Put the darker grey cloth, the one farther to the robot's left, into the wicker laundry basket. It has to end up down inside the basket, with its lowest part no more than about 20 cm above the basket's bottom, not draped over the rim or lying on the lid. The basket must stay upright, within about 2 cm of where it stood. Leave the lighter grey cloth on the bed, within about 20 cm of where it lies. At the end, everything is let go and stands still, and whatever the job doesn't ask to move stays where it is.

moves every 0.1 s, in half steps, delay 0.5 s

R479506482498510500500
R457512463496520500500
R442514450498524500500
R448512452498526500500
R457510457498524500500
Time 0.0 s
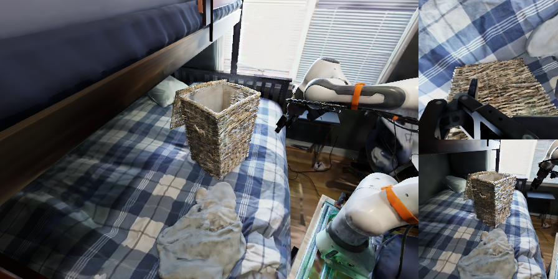C539 R588640438476597511425489435088e661565325

R453512457498524500500
R449514458498524500500
R451514458498522500500
R453514457496524500500
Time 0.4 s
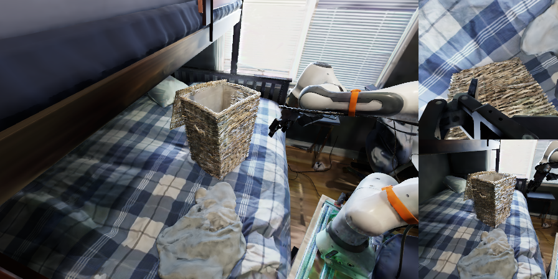C539 R579642431478597511416487447088e660565324

R451516458496526500500
R451516460498524498500
R449518462498522500500
R451518460496524500500
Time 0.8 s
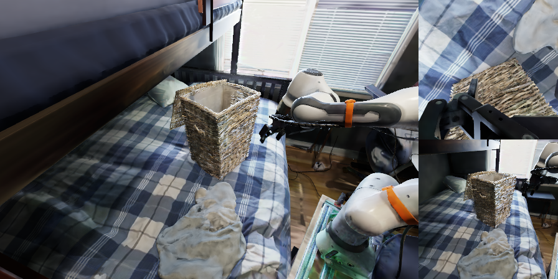C539 R569645422480597513408487463088e658565321

R451518460496524500500
R449516460498524500500
R447516460496524500500
R449518462496522500500
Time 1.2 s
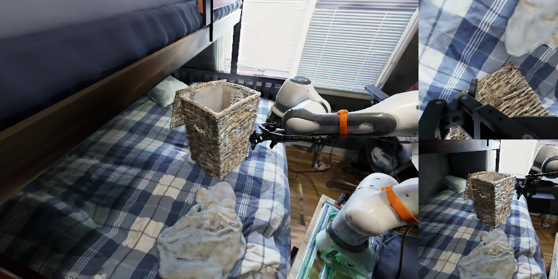C539 R559648413483598514403486480088e655565320

R449518462496522500489
R449520462498524500489
R449520460498524498491
R449520462496524498492
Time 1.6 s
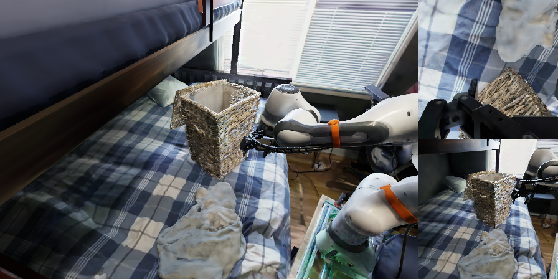C539 R549652404485598514401486498088e650564320

R449520464496524500492
R451522462496522500493
R449522460498524500492
R449522462498526498492
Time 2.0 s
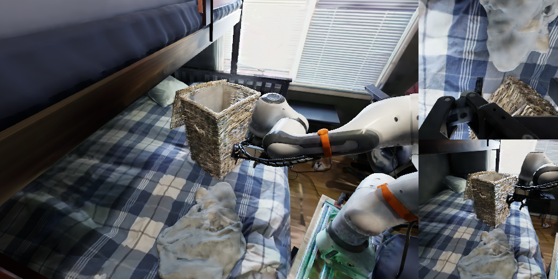C539 R539656395488598514402486516077e644562322

R449522464498522498493
R449524464496522500493
R449524464498524500493
R449524464498522500493
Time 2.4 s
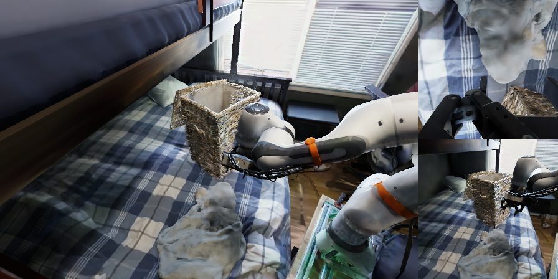C539 R529661387490599513407487533069e637561326

R449524464498524500492
R449526466496526500492
R449526464498522498494
R449526464498522498493
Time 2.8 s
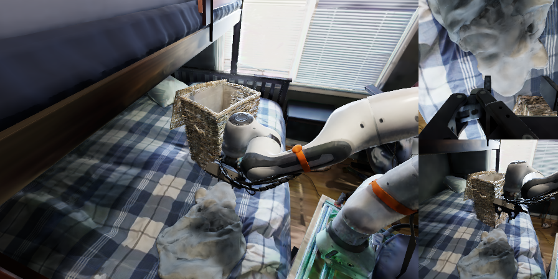C539 R519666378493599511414488550057e629561332

R449526464498524498493
R449526462498522500494
R449526464498524500500
R451526464498524500500
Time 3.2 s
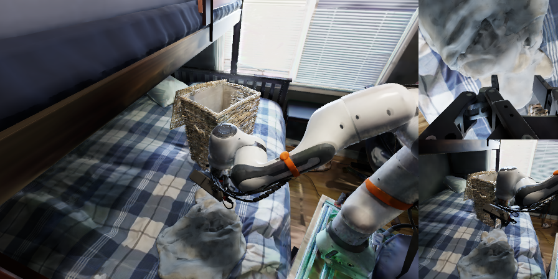C539 R510670371495599510423489563045e622561340

R451526466498522498500
R451532468498524498500
R451534466496526500500
R453536467498522500500
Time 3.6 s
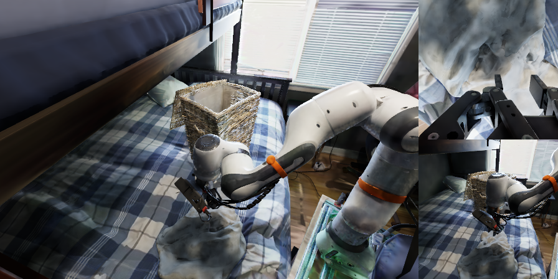C539 R498677362497600508437492577038e610565353

R456538471498522500500e448522450
R453540467498524500500
R453542465496524500500
R452550472496526500500e445534406
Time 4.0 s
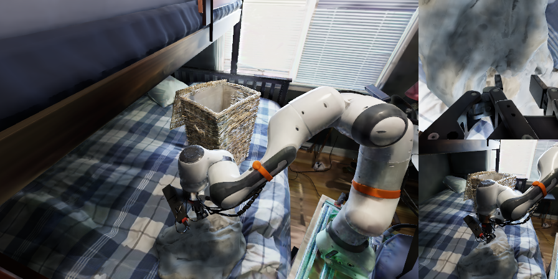C539 R489683355499600506452494587038e599571360

R450558472496528500500e443544406
R454552473498524502500e451546413
R460552477498520502500
R471548488496518500500
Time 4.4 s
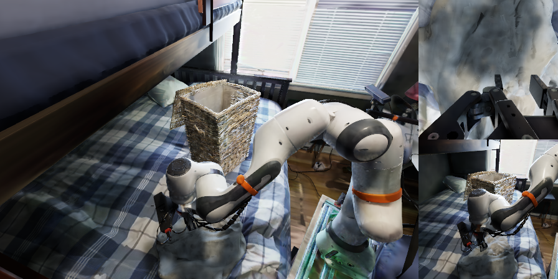C539 R482690349500600504464496593038e590575354

R473542492496514500500
R477532488498510500500e477540458
R487514489e489524461
R492512495
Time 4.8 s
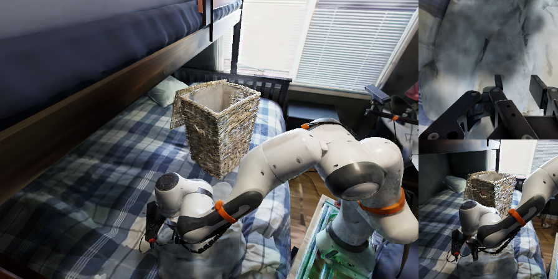C539 R472702342500600502484498599038e579584336

R492514497
R490520499
R490518495e490526471
R491514493e493524464
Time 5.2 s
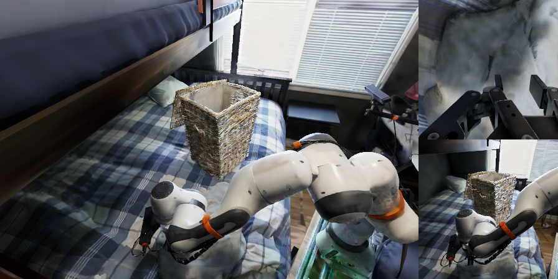C539 R468711340500600500494500600038e574592328

R493512492
R494512494
R492510503
R494506496e497516482
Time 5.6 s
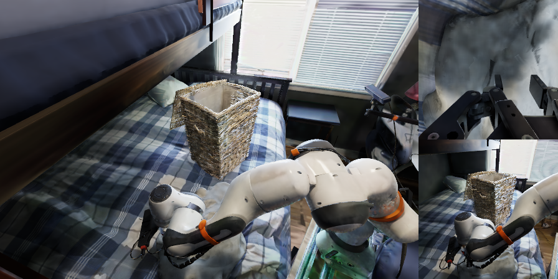C539 R466714339500600500494500600038e572595325

R496504494e498514478
hold
hold
R500498504
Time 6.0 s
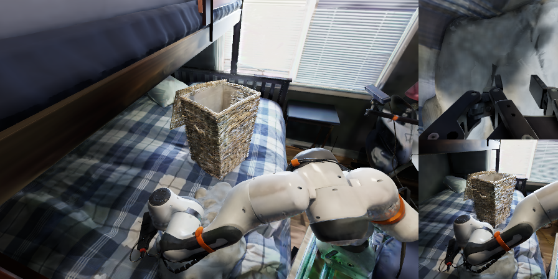C539 R465716339500600500494500600038e571599321

hold
hold
hold
hold
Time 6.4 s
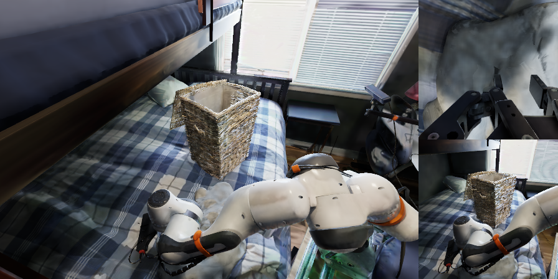C539 R465717338500600500494500600038e571600318

hold
R484522503
R468544506500502500500
R463560509
R470554506500504500500e473566490
R480532500e485550483
R488526499
R494526500
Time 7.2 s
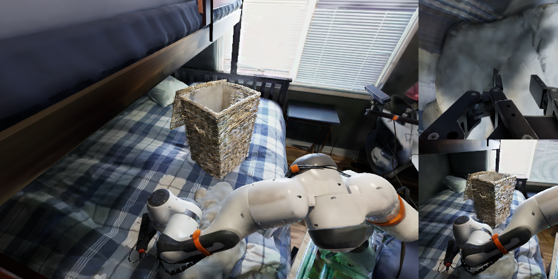C539 R463719338500600500494500600038e570602319

R494518506
R494516502e497524488
R496516498e499524482
R500518498
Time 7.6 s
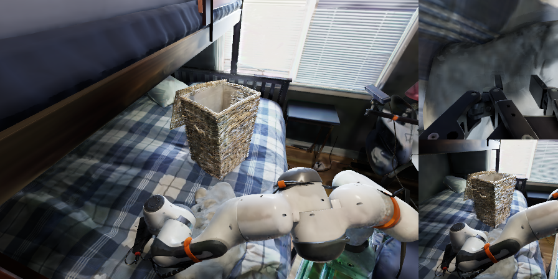C539 R458729339500600499496501600038e564613318

R500516500
R500518500
R500524500e497524488
R500522500e499528484
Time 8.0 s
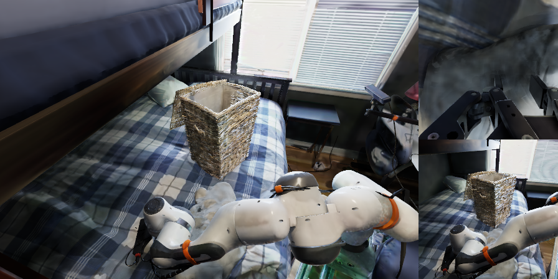C539 R458732340500600499496501600038e563617317

R500518500
R500514500
R502512500500500500461
R502512500500500500461
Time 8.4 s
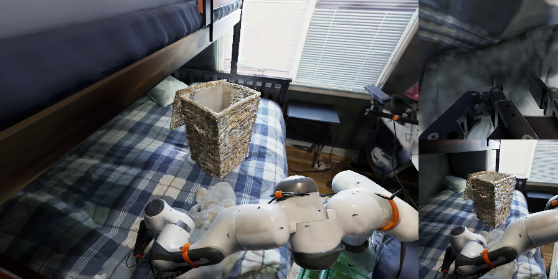C539 R458734339500600499496501600038e563619316

R502512500502500500463
R504514496500500498472
R504512494500500498474
R504512494500500498474e501520486
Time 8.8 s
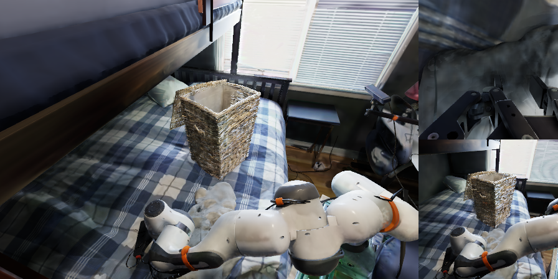C539 R457735340500600500496500600037e563621314

R504512494500500498474e501518484
R504512494
R504512494
R504512494
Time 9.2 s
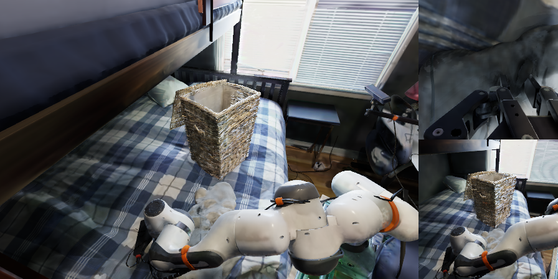C539 R457735340500600500496500600026e563622313

R504512494
R504512494
R504512494
R504512494
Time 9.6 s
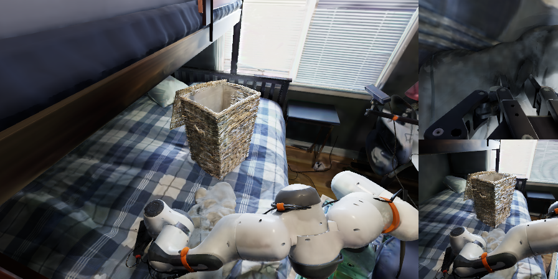C539 R457735340500600500496500600026e564623312

R512482495500502502490
R522450494
R534410495500500504490
R536388501500500506490
R538388505500500506490
R537394505
R534394503502500504490
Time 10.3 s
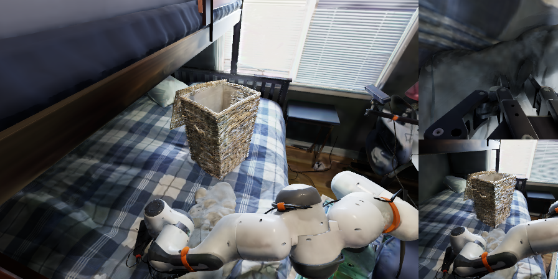C539 R458733340500600500496500600025e565620311

R536392503500500506490
R538390503
R538392501500500504490e562444491
R535392505502502504490e560452491
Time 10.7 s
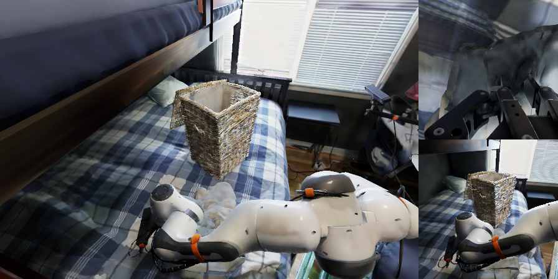C539 R464711340495600499496501600024e574603307

R535392505502500506490
R535392509502500506490
R535390515500502504490
R533392518500502504490
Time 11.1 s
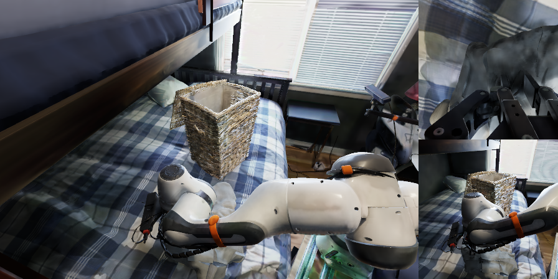C539 R471688340491600498496501600024e586589307

R534392520500500504490e550476496
R534392524502500506490e547484488
R532392524503500508490
R526394528503504514490
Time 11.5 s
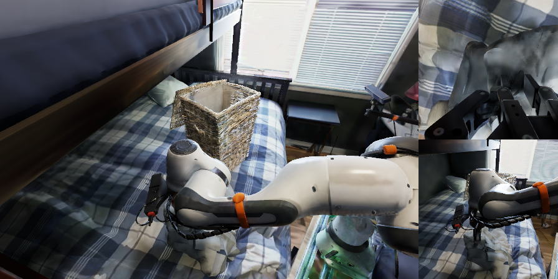C539 R477665341487599499496501600024e598579308

R529394536501506516490
R531396538501506518490e540502471
R529400536503506518490e531510462
R527400542504506520490
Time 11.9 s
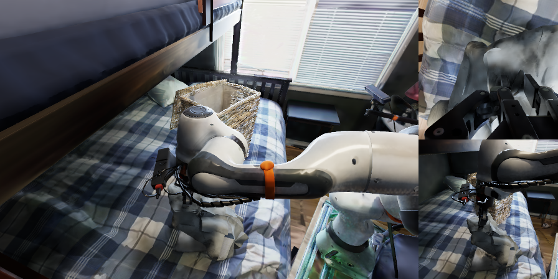C539 R483645345484599499496501600024e607573309

R525402544501506518490
R526400552499506518490
R522400552501506518490e507504491
R520402549504506520490e501506490
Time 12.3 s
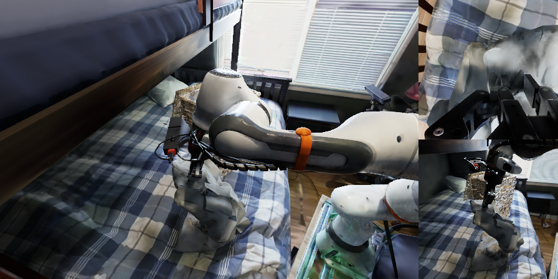C539 R488620353471596501500499600024e617570308

R522404554504506520490
R522404554501506518490
R520402557501506518490
R520400555501506518490
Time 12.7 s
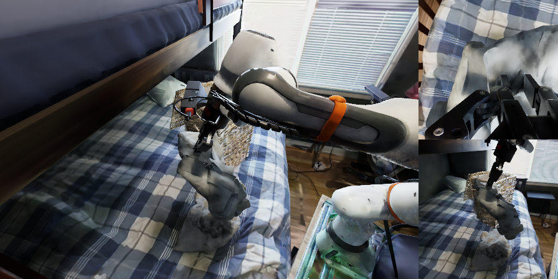C539 R493599363458591503505499600024e622570305

R520402555502506520490
R520402557502506520490e490492521
R519404559502506520490e488492525
R519408563503506518490
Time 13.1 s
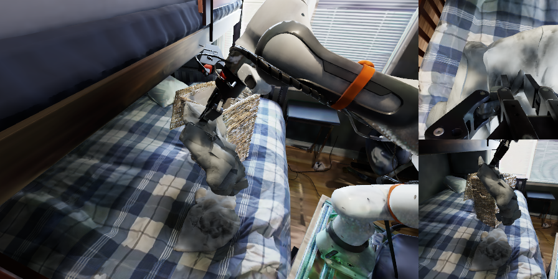C539 R497579375446584507510498599024e623570305

R517410567501504518490
R518416579502504520490
R516424585502506520490
R514444575503506514490
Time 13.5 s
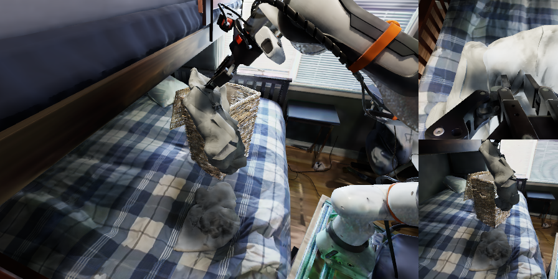C539 R502559388435575511515499599024e623567311

R509456562503506510490
R507462560503506510490e486496533
R503474540502504506490e487498519
R503480544504504506490
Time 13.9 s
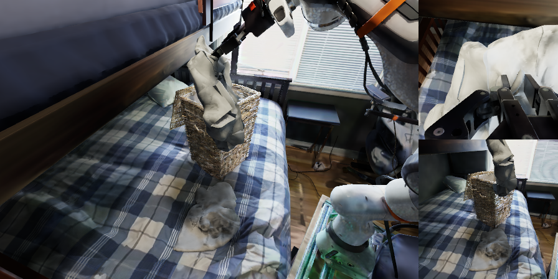C539 R506542403426565515519500598024e622564319

R504478554505506508490
R507474572505508510490
R504484548502504506490
R503486544502504506490
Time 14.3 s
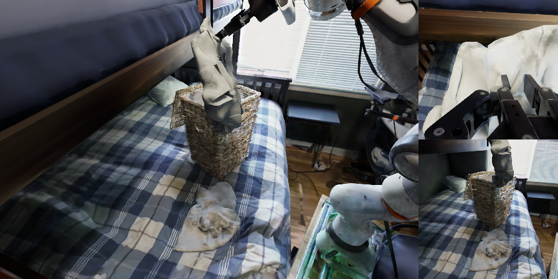C539 R508534417421559519523500597024e621563327

R504488554504506506490
R506488576505506508490
R502490552502504506490
R501490546502504506490
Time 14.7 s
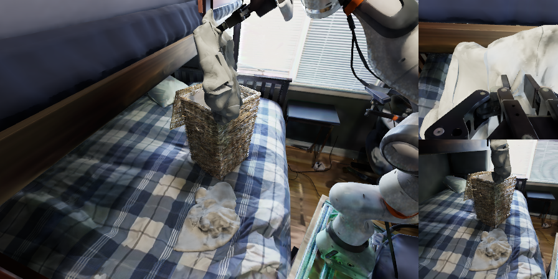C539 R509530428419555522527500596024e620562333

R502492552505508508490
R504494574505508510490
R504498552502504506490
R501492546502504506490
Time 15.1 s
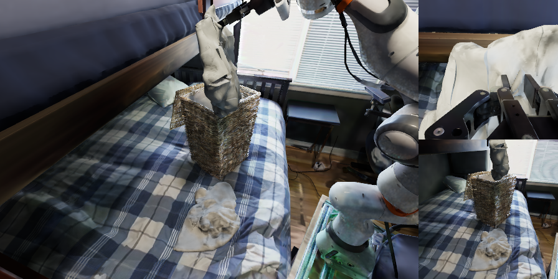C539 R511529440418550526530499596024e621561340

R504490554505506508490
R504494574505508510490
R502496552502504506490
R501490546504504506490
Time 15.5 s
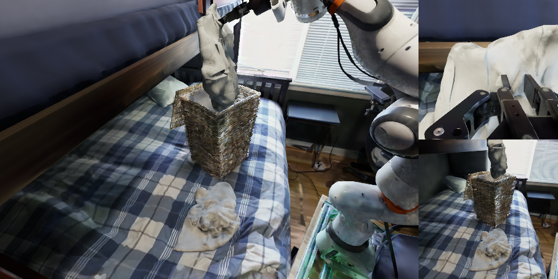C539 R511529452416546530533499594024e622561346

R502490554504506506490
R504494574503508510490
R502496550503504508490
R501490544504504506490
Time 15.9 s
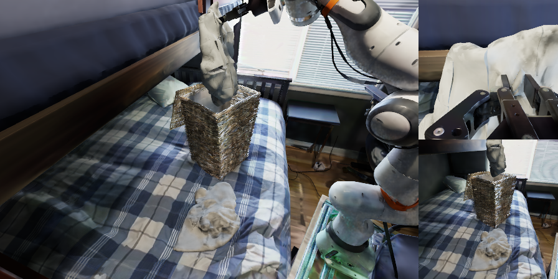C539 R512529464415541534537499593024e623562355

R502488550504506506490e510518553
R504492576503508510490
R506494556503504508490
R499492540502504506490
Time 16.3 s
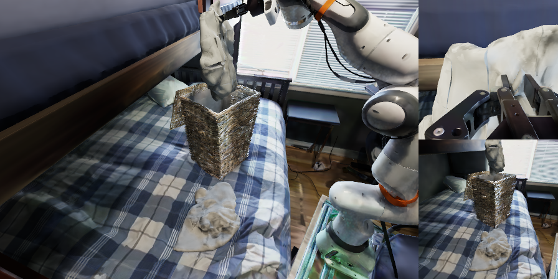C539 R513529476415536538540500592024e625564365

R499486538504506506490
R504494556503506508490
R504498548502504506490
R502488526
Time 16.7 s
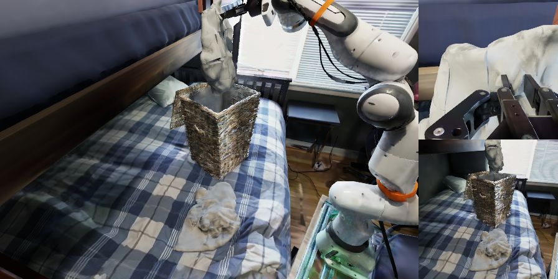C539 R514529489415531542544500590024e626567375

R501488516502502504490
R501492518
R504496522
R499492516502502502490
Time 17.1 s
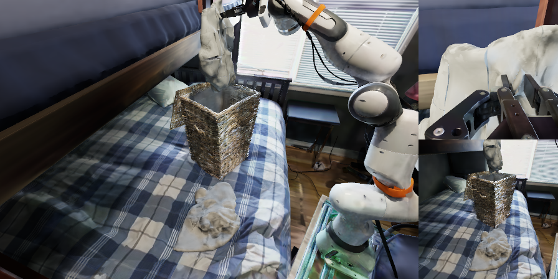C539 R515529498415527544546500589024e625571383

R501492514
R503492514500504504490
R501492514
R501494510
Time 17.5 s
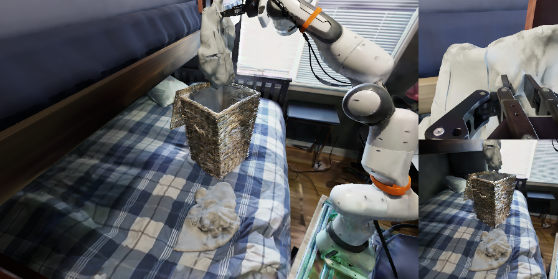C539 R515529502415525545547500588024e624574387

R500494504
R502494500
R502492498
R502494498
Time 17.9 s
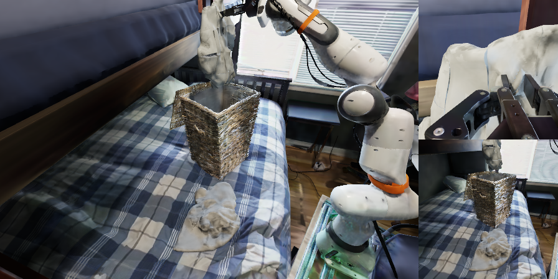C539 R515528505415524546548501588024e622576390

R502494498
hold
hold
hold
hold
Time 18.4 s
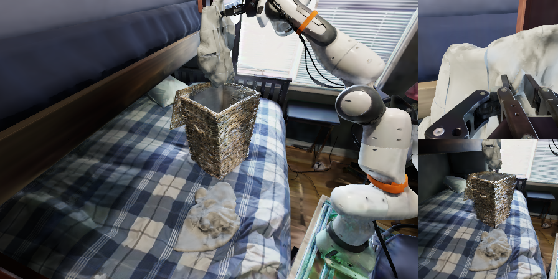C539 R515528506415524547548501588024e622577391

R500528500500494494490
R500556500495486488490
R500574500493480486490
R500568498495480488490
R498540496498488494490
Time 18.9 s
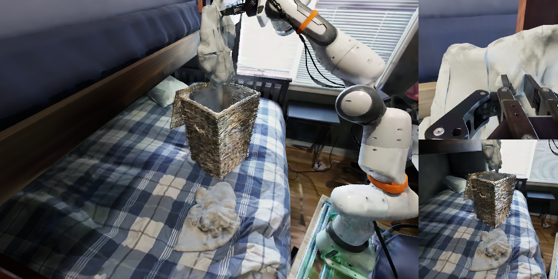C539 R515528506415524547548501587024e622577391

R498540496498488494490
R498554494495482490490
R500548498495486492490
R502540502500486496490
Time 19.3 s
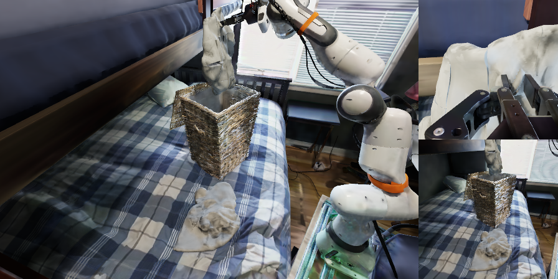C539 R515538506414531540542500591024e623578392

R497550492500482494490
R498548496498486494490
R500546504498488496490
R497552492499484492490
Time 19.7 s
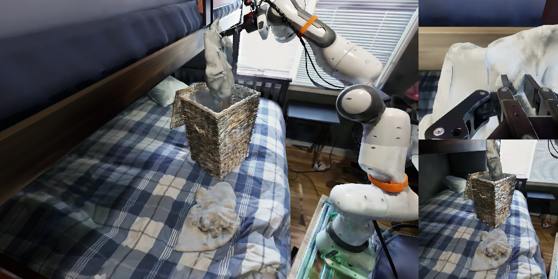C539 R515549505413539530532500595024e625579394

R498544496498486494490
R500548504497494490490e499516516
R498554498499498482490
R496544494499500484490
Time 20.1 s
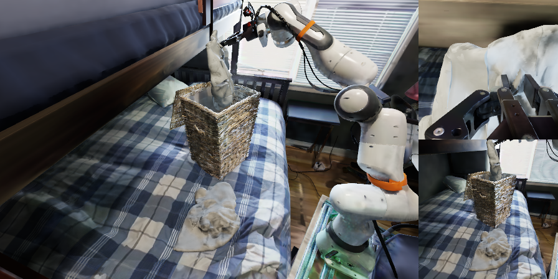C539 R516561506412544520522500597024e626582398

R498544500497500486490
R502558500497500482490
R500548500497500486490
R496546500499500488490
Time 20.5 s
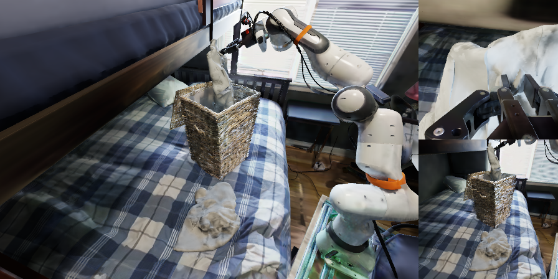C539 R516571506415551513516500599024e626585401

R502558500499500482490
R498550498497498484490
R496544500499500484490
R504554502498500480490
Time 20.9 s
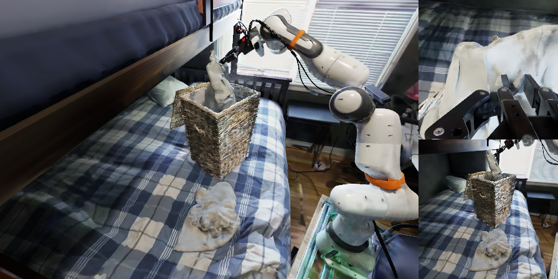C539 R516583505422561512516501599024e624586401

R500570500500502476490
R496568500502502478490
R500566498502502476490
R502566498500502474490
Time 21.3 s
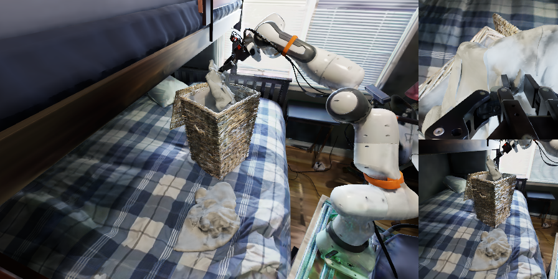C539 R516593505429570511516500599024e622587402

R500566498500502474490
R500568500500502476490
R502570502500500478490
R504572500498500480490
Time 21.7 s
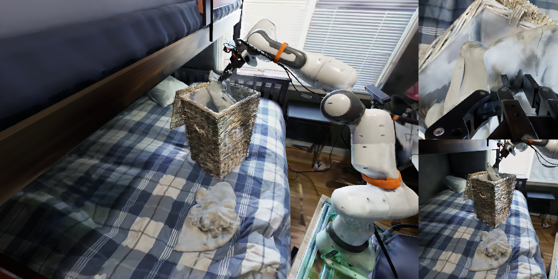C539 R516607505442581513517497598024e619588402

R502548498499500488490e495516510
R504548498499500486490
R508558497499500482490
R502554494497500486490
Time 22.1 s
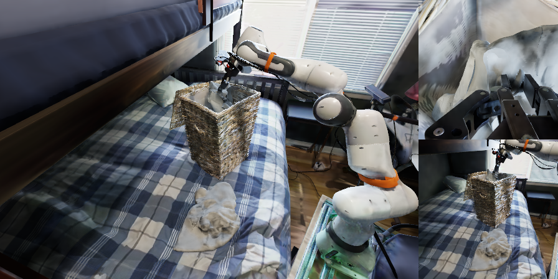C539 R516621505458590514518493598024e614591403

R500554498497500488490
R512558497497500484490
R506552496497500486490
R502554496495500488490
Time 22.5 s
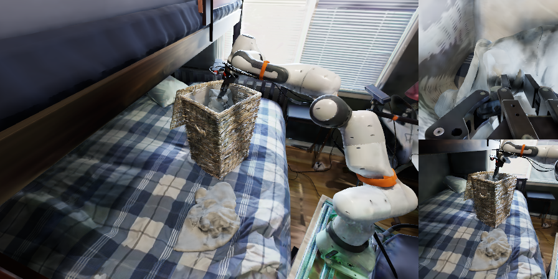C539 R517632505468594514517491598024e612594404

R510546497495500490490
R510550495495500490490
R506546496497500490490
R508536495495500492490
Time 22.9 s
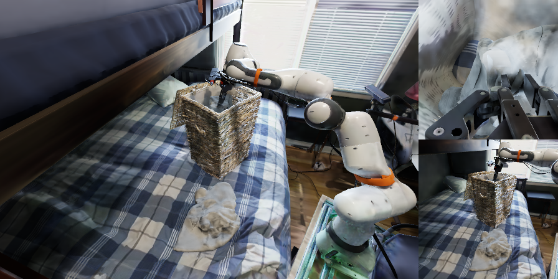C539 R516643505476596514517490598024e608597405

R508530495495500492490
R510524495496498494490
R510520495498498494490
R510522495498500494490
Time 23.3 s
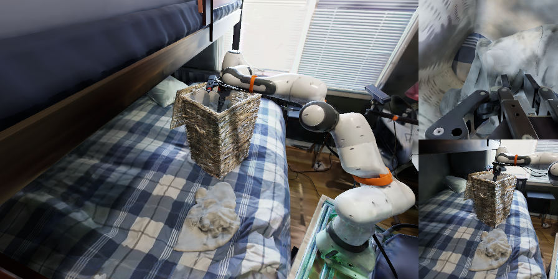C539 R516651505481597512517491598024e606601406

R510526495496500494490
R510528493495500492490
R510526493495500492490
R510518493498498494490
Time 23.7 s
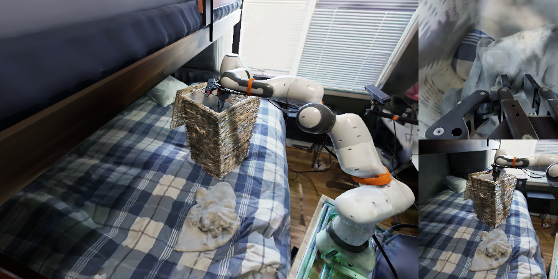C539 R516656505484598511517492598024e604603407

R510512495
R512510495
R510510493
R510510493e504506506
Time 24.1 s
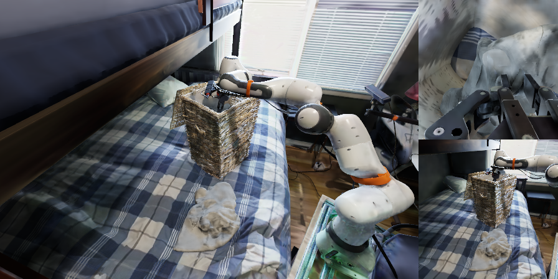C539 R516659505485598511517492598024e604604407

R510508493
R510508495
R510510493
R508510493
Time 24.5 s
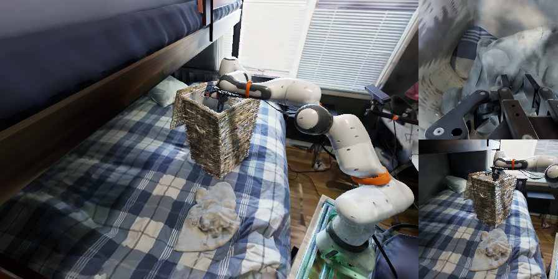C539 R516660505486598511517491598024e603605407

R510510493
R510510493496500496538
R510510493496500496538
R510508493496500496538
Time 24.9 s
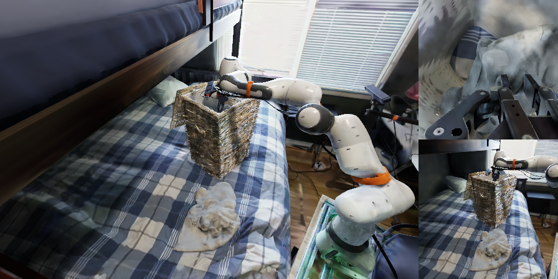C539 R516660505486598511516491598024e604605408

R500504500500500500530
R496500500500498500521
R498502498500498500513
hold
hold
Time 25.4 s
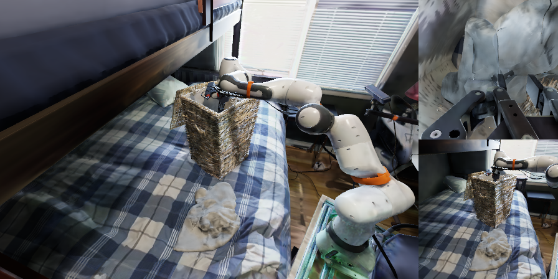C539 R518660504488599510517493598031e604605408

hold
hold
hold
hold
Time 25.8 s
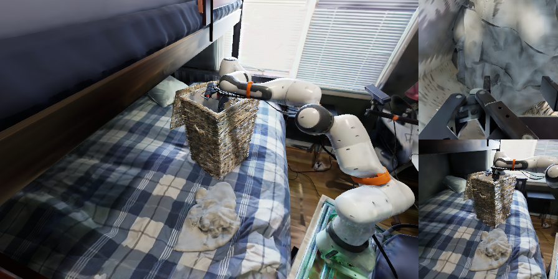C539 R517661504488599509516493598061e604605408

hold
hold
R502470498502500502500
R506440494504500504500
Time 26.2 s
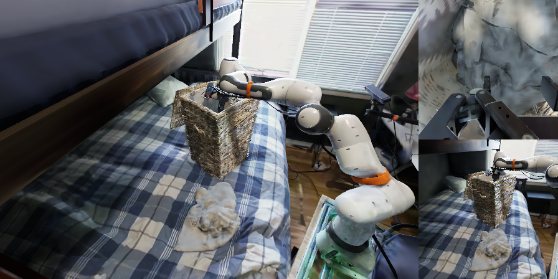C539 R517661504487599509516493598061e604605408

R509408487505500508500
R511402483503502510500
R511400485505500510500
R511402483507500508500
R516404473504500506512
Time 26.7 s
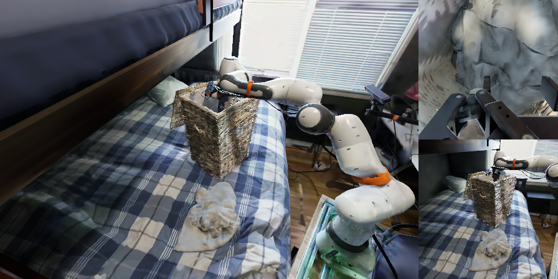C539 R518657504486598511516491598061e605603407

R524406466500500504512
R529414462496500500519
R531420458496500496510
R523442464496500496514
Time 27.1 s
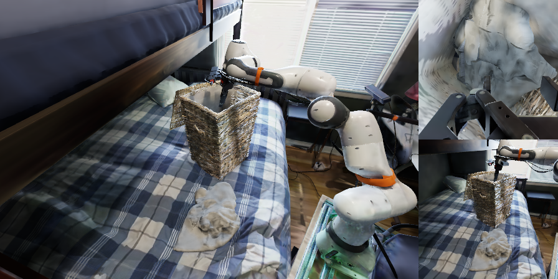C539 R520636502480597516517488598061e610593403

R518456471496498496506e500494494
R509482487496498498505
R504496500
R498504504
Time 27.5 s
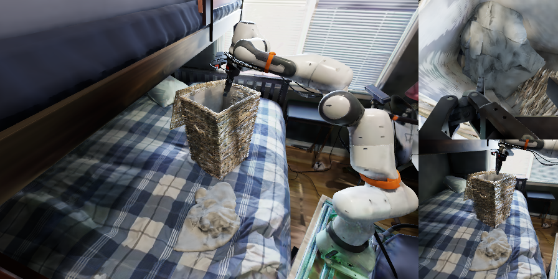C539 R525616495479596517518487598077e614585398

hold
hold
hold
hold
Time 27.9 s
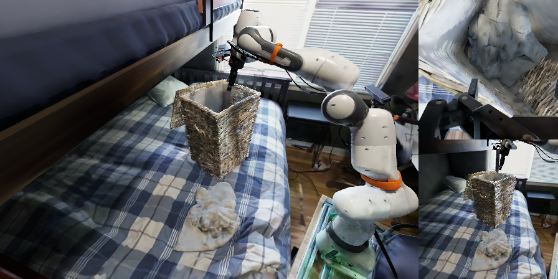C539 R528608490481597515517489598088e614584396

hold
hold
hold
hold
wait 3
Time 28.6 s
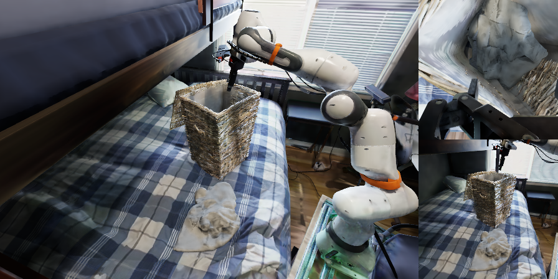C539 R528609490481597514517489598088e613584396

hold
hold
hold
hold
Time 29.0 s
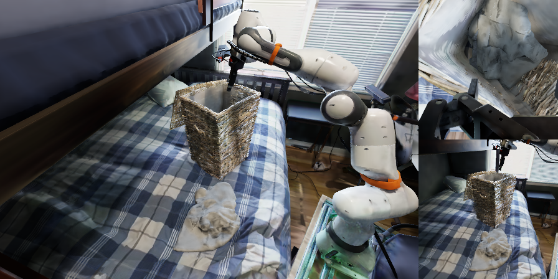C539 R528609490481597514517489598088e613584396

hold
hold
hold
hold
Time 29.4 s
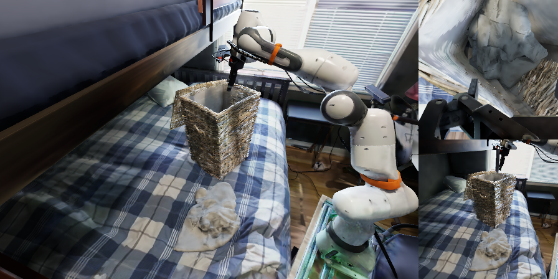C539 R528609490481597514517489598088e613584396

done
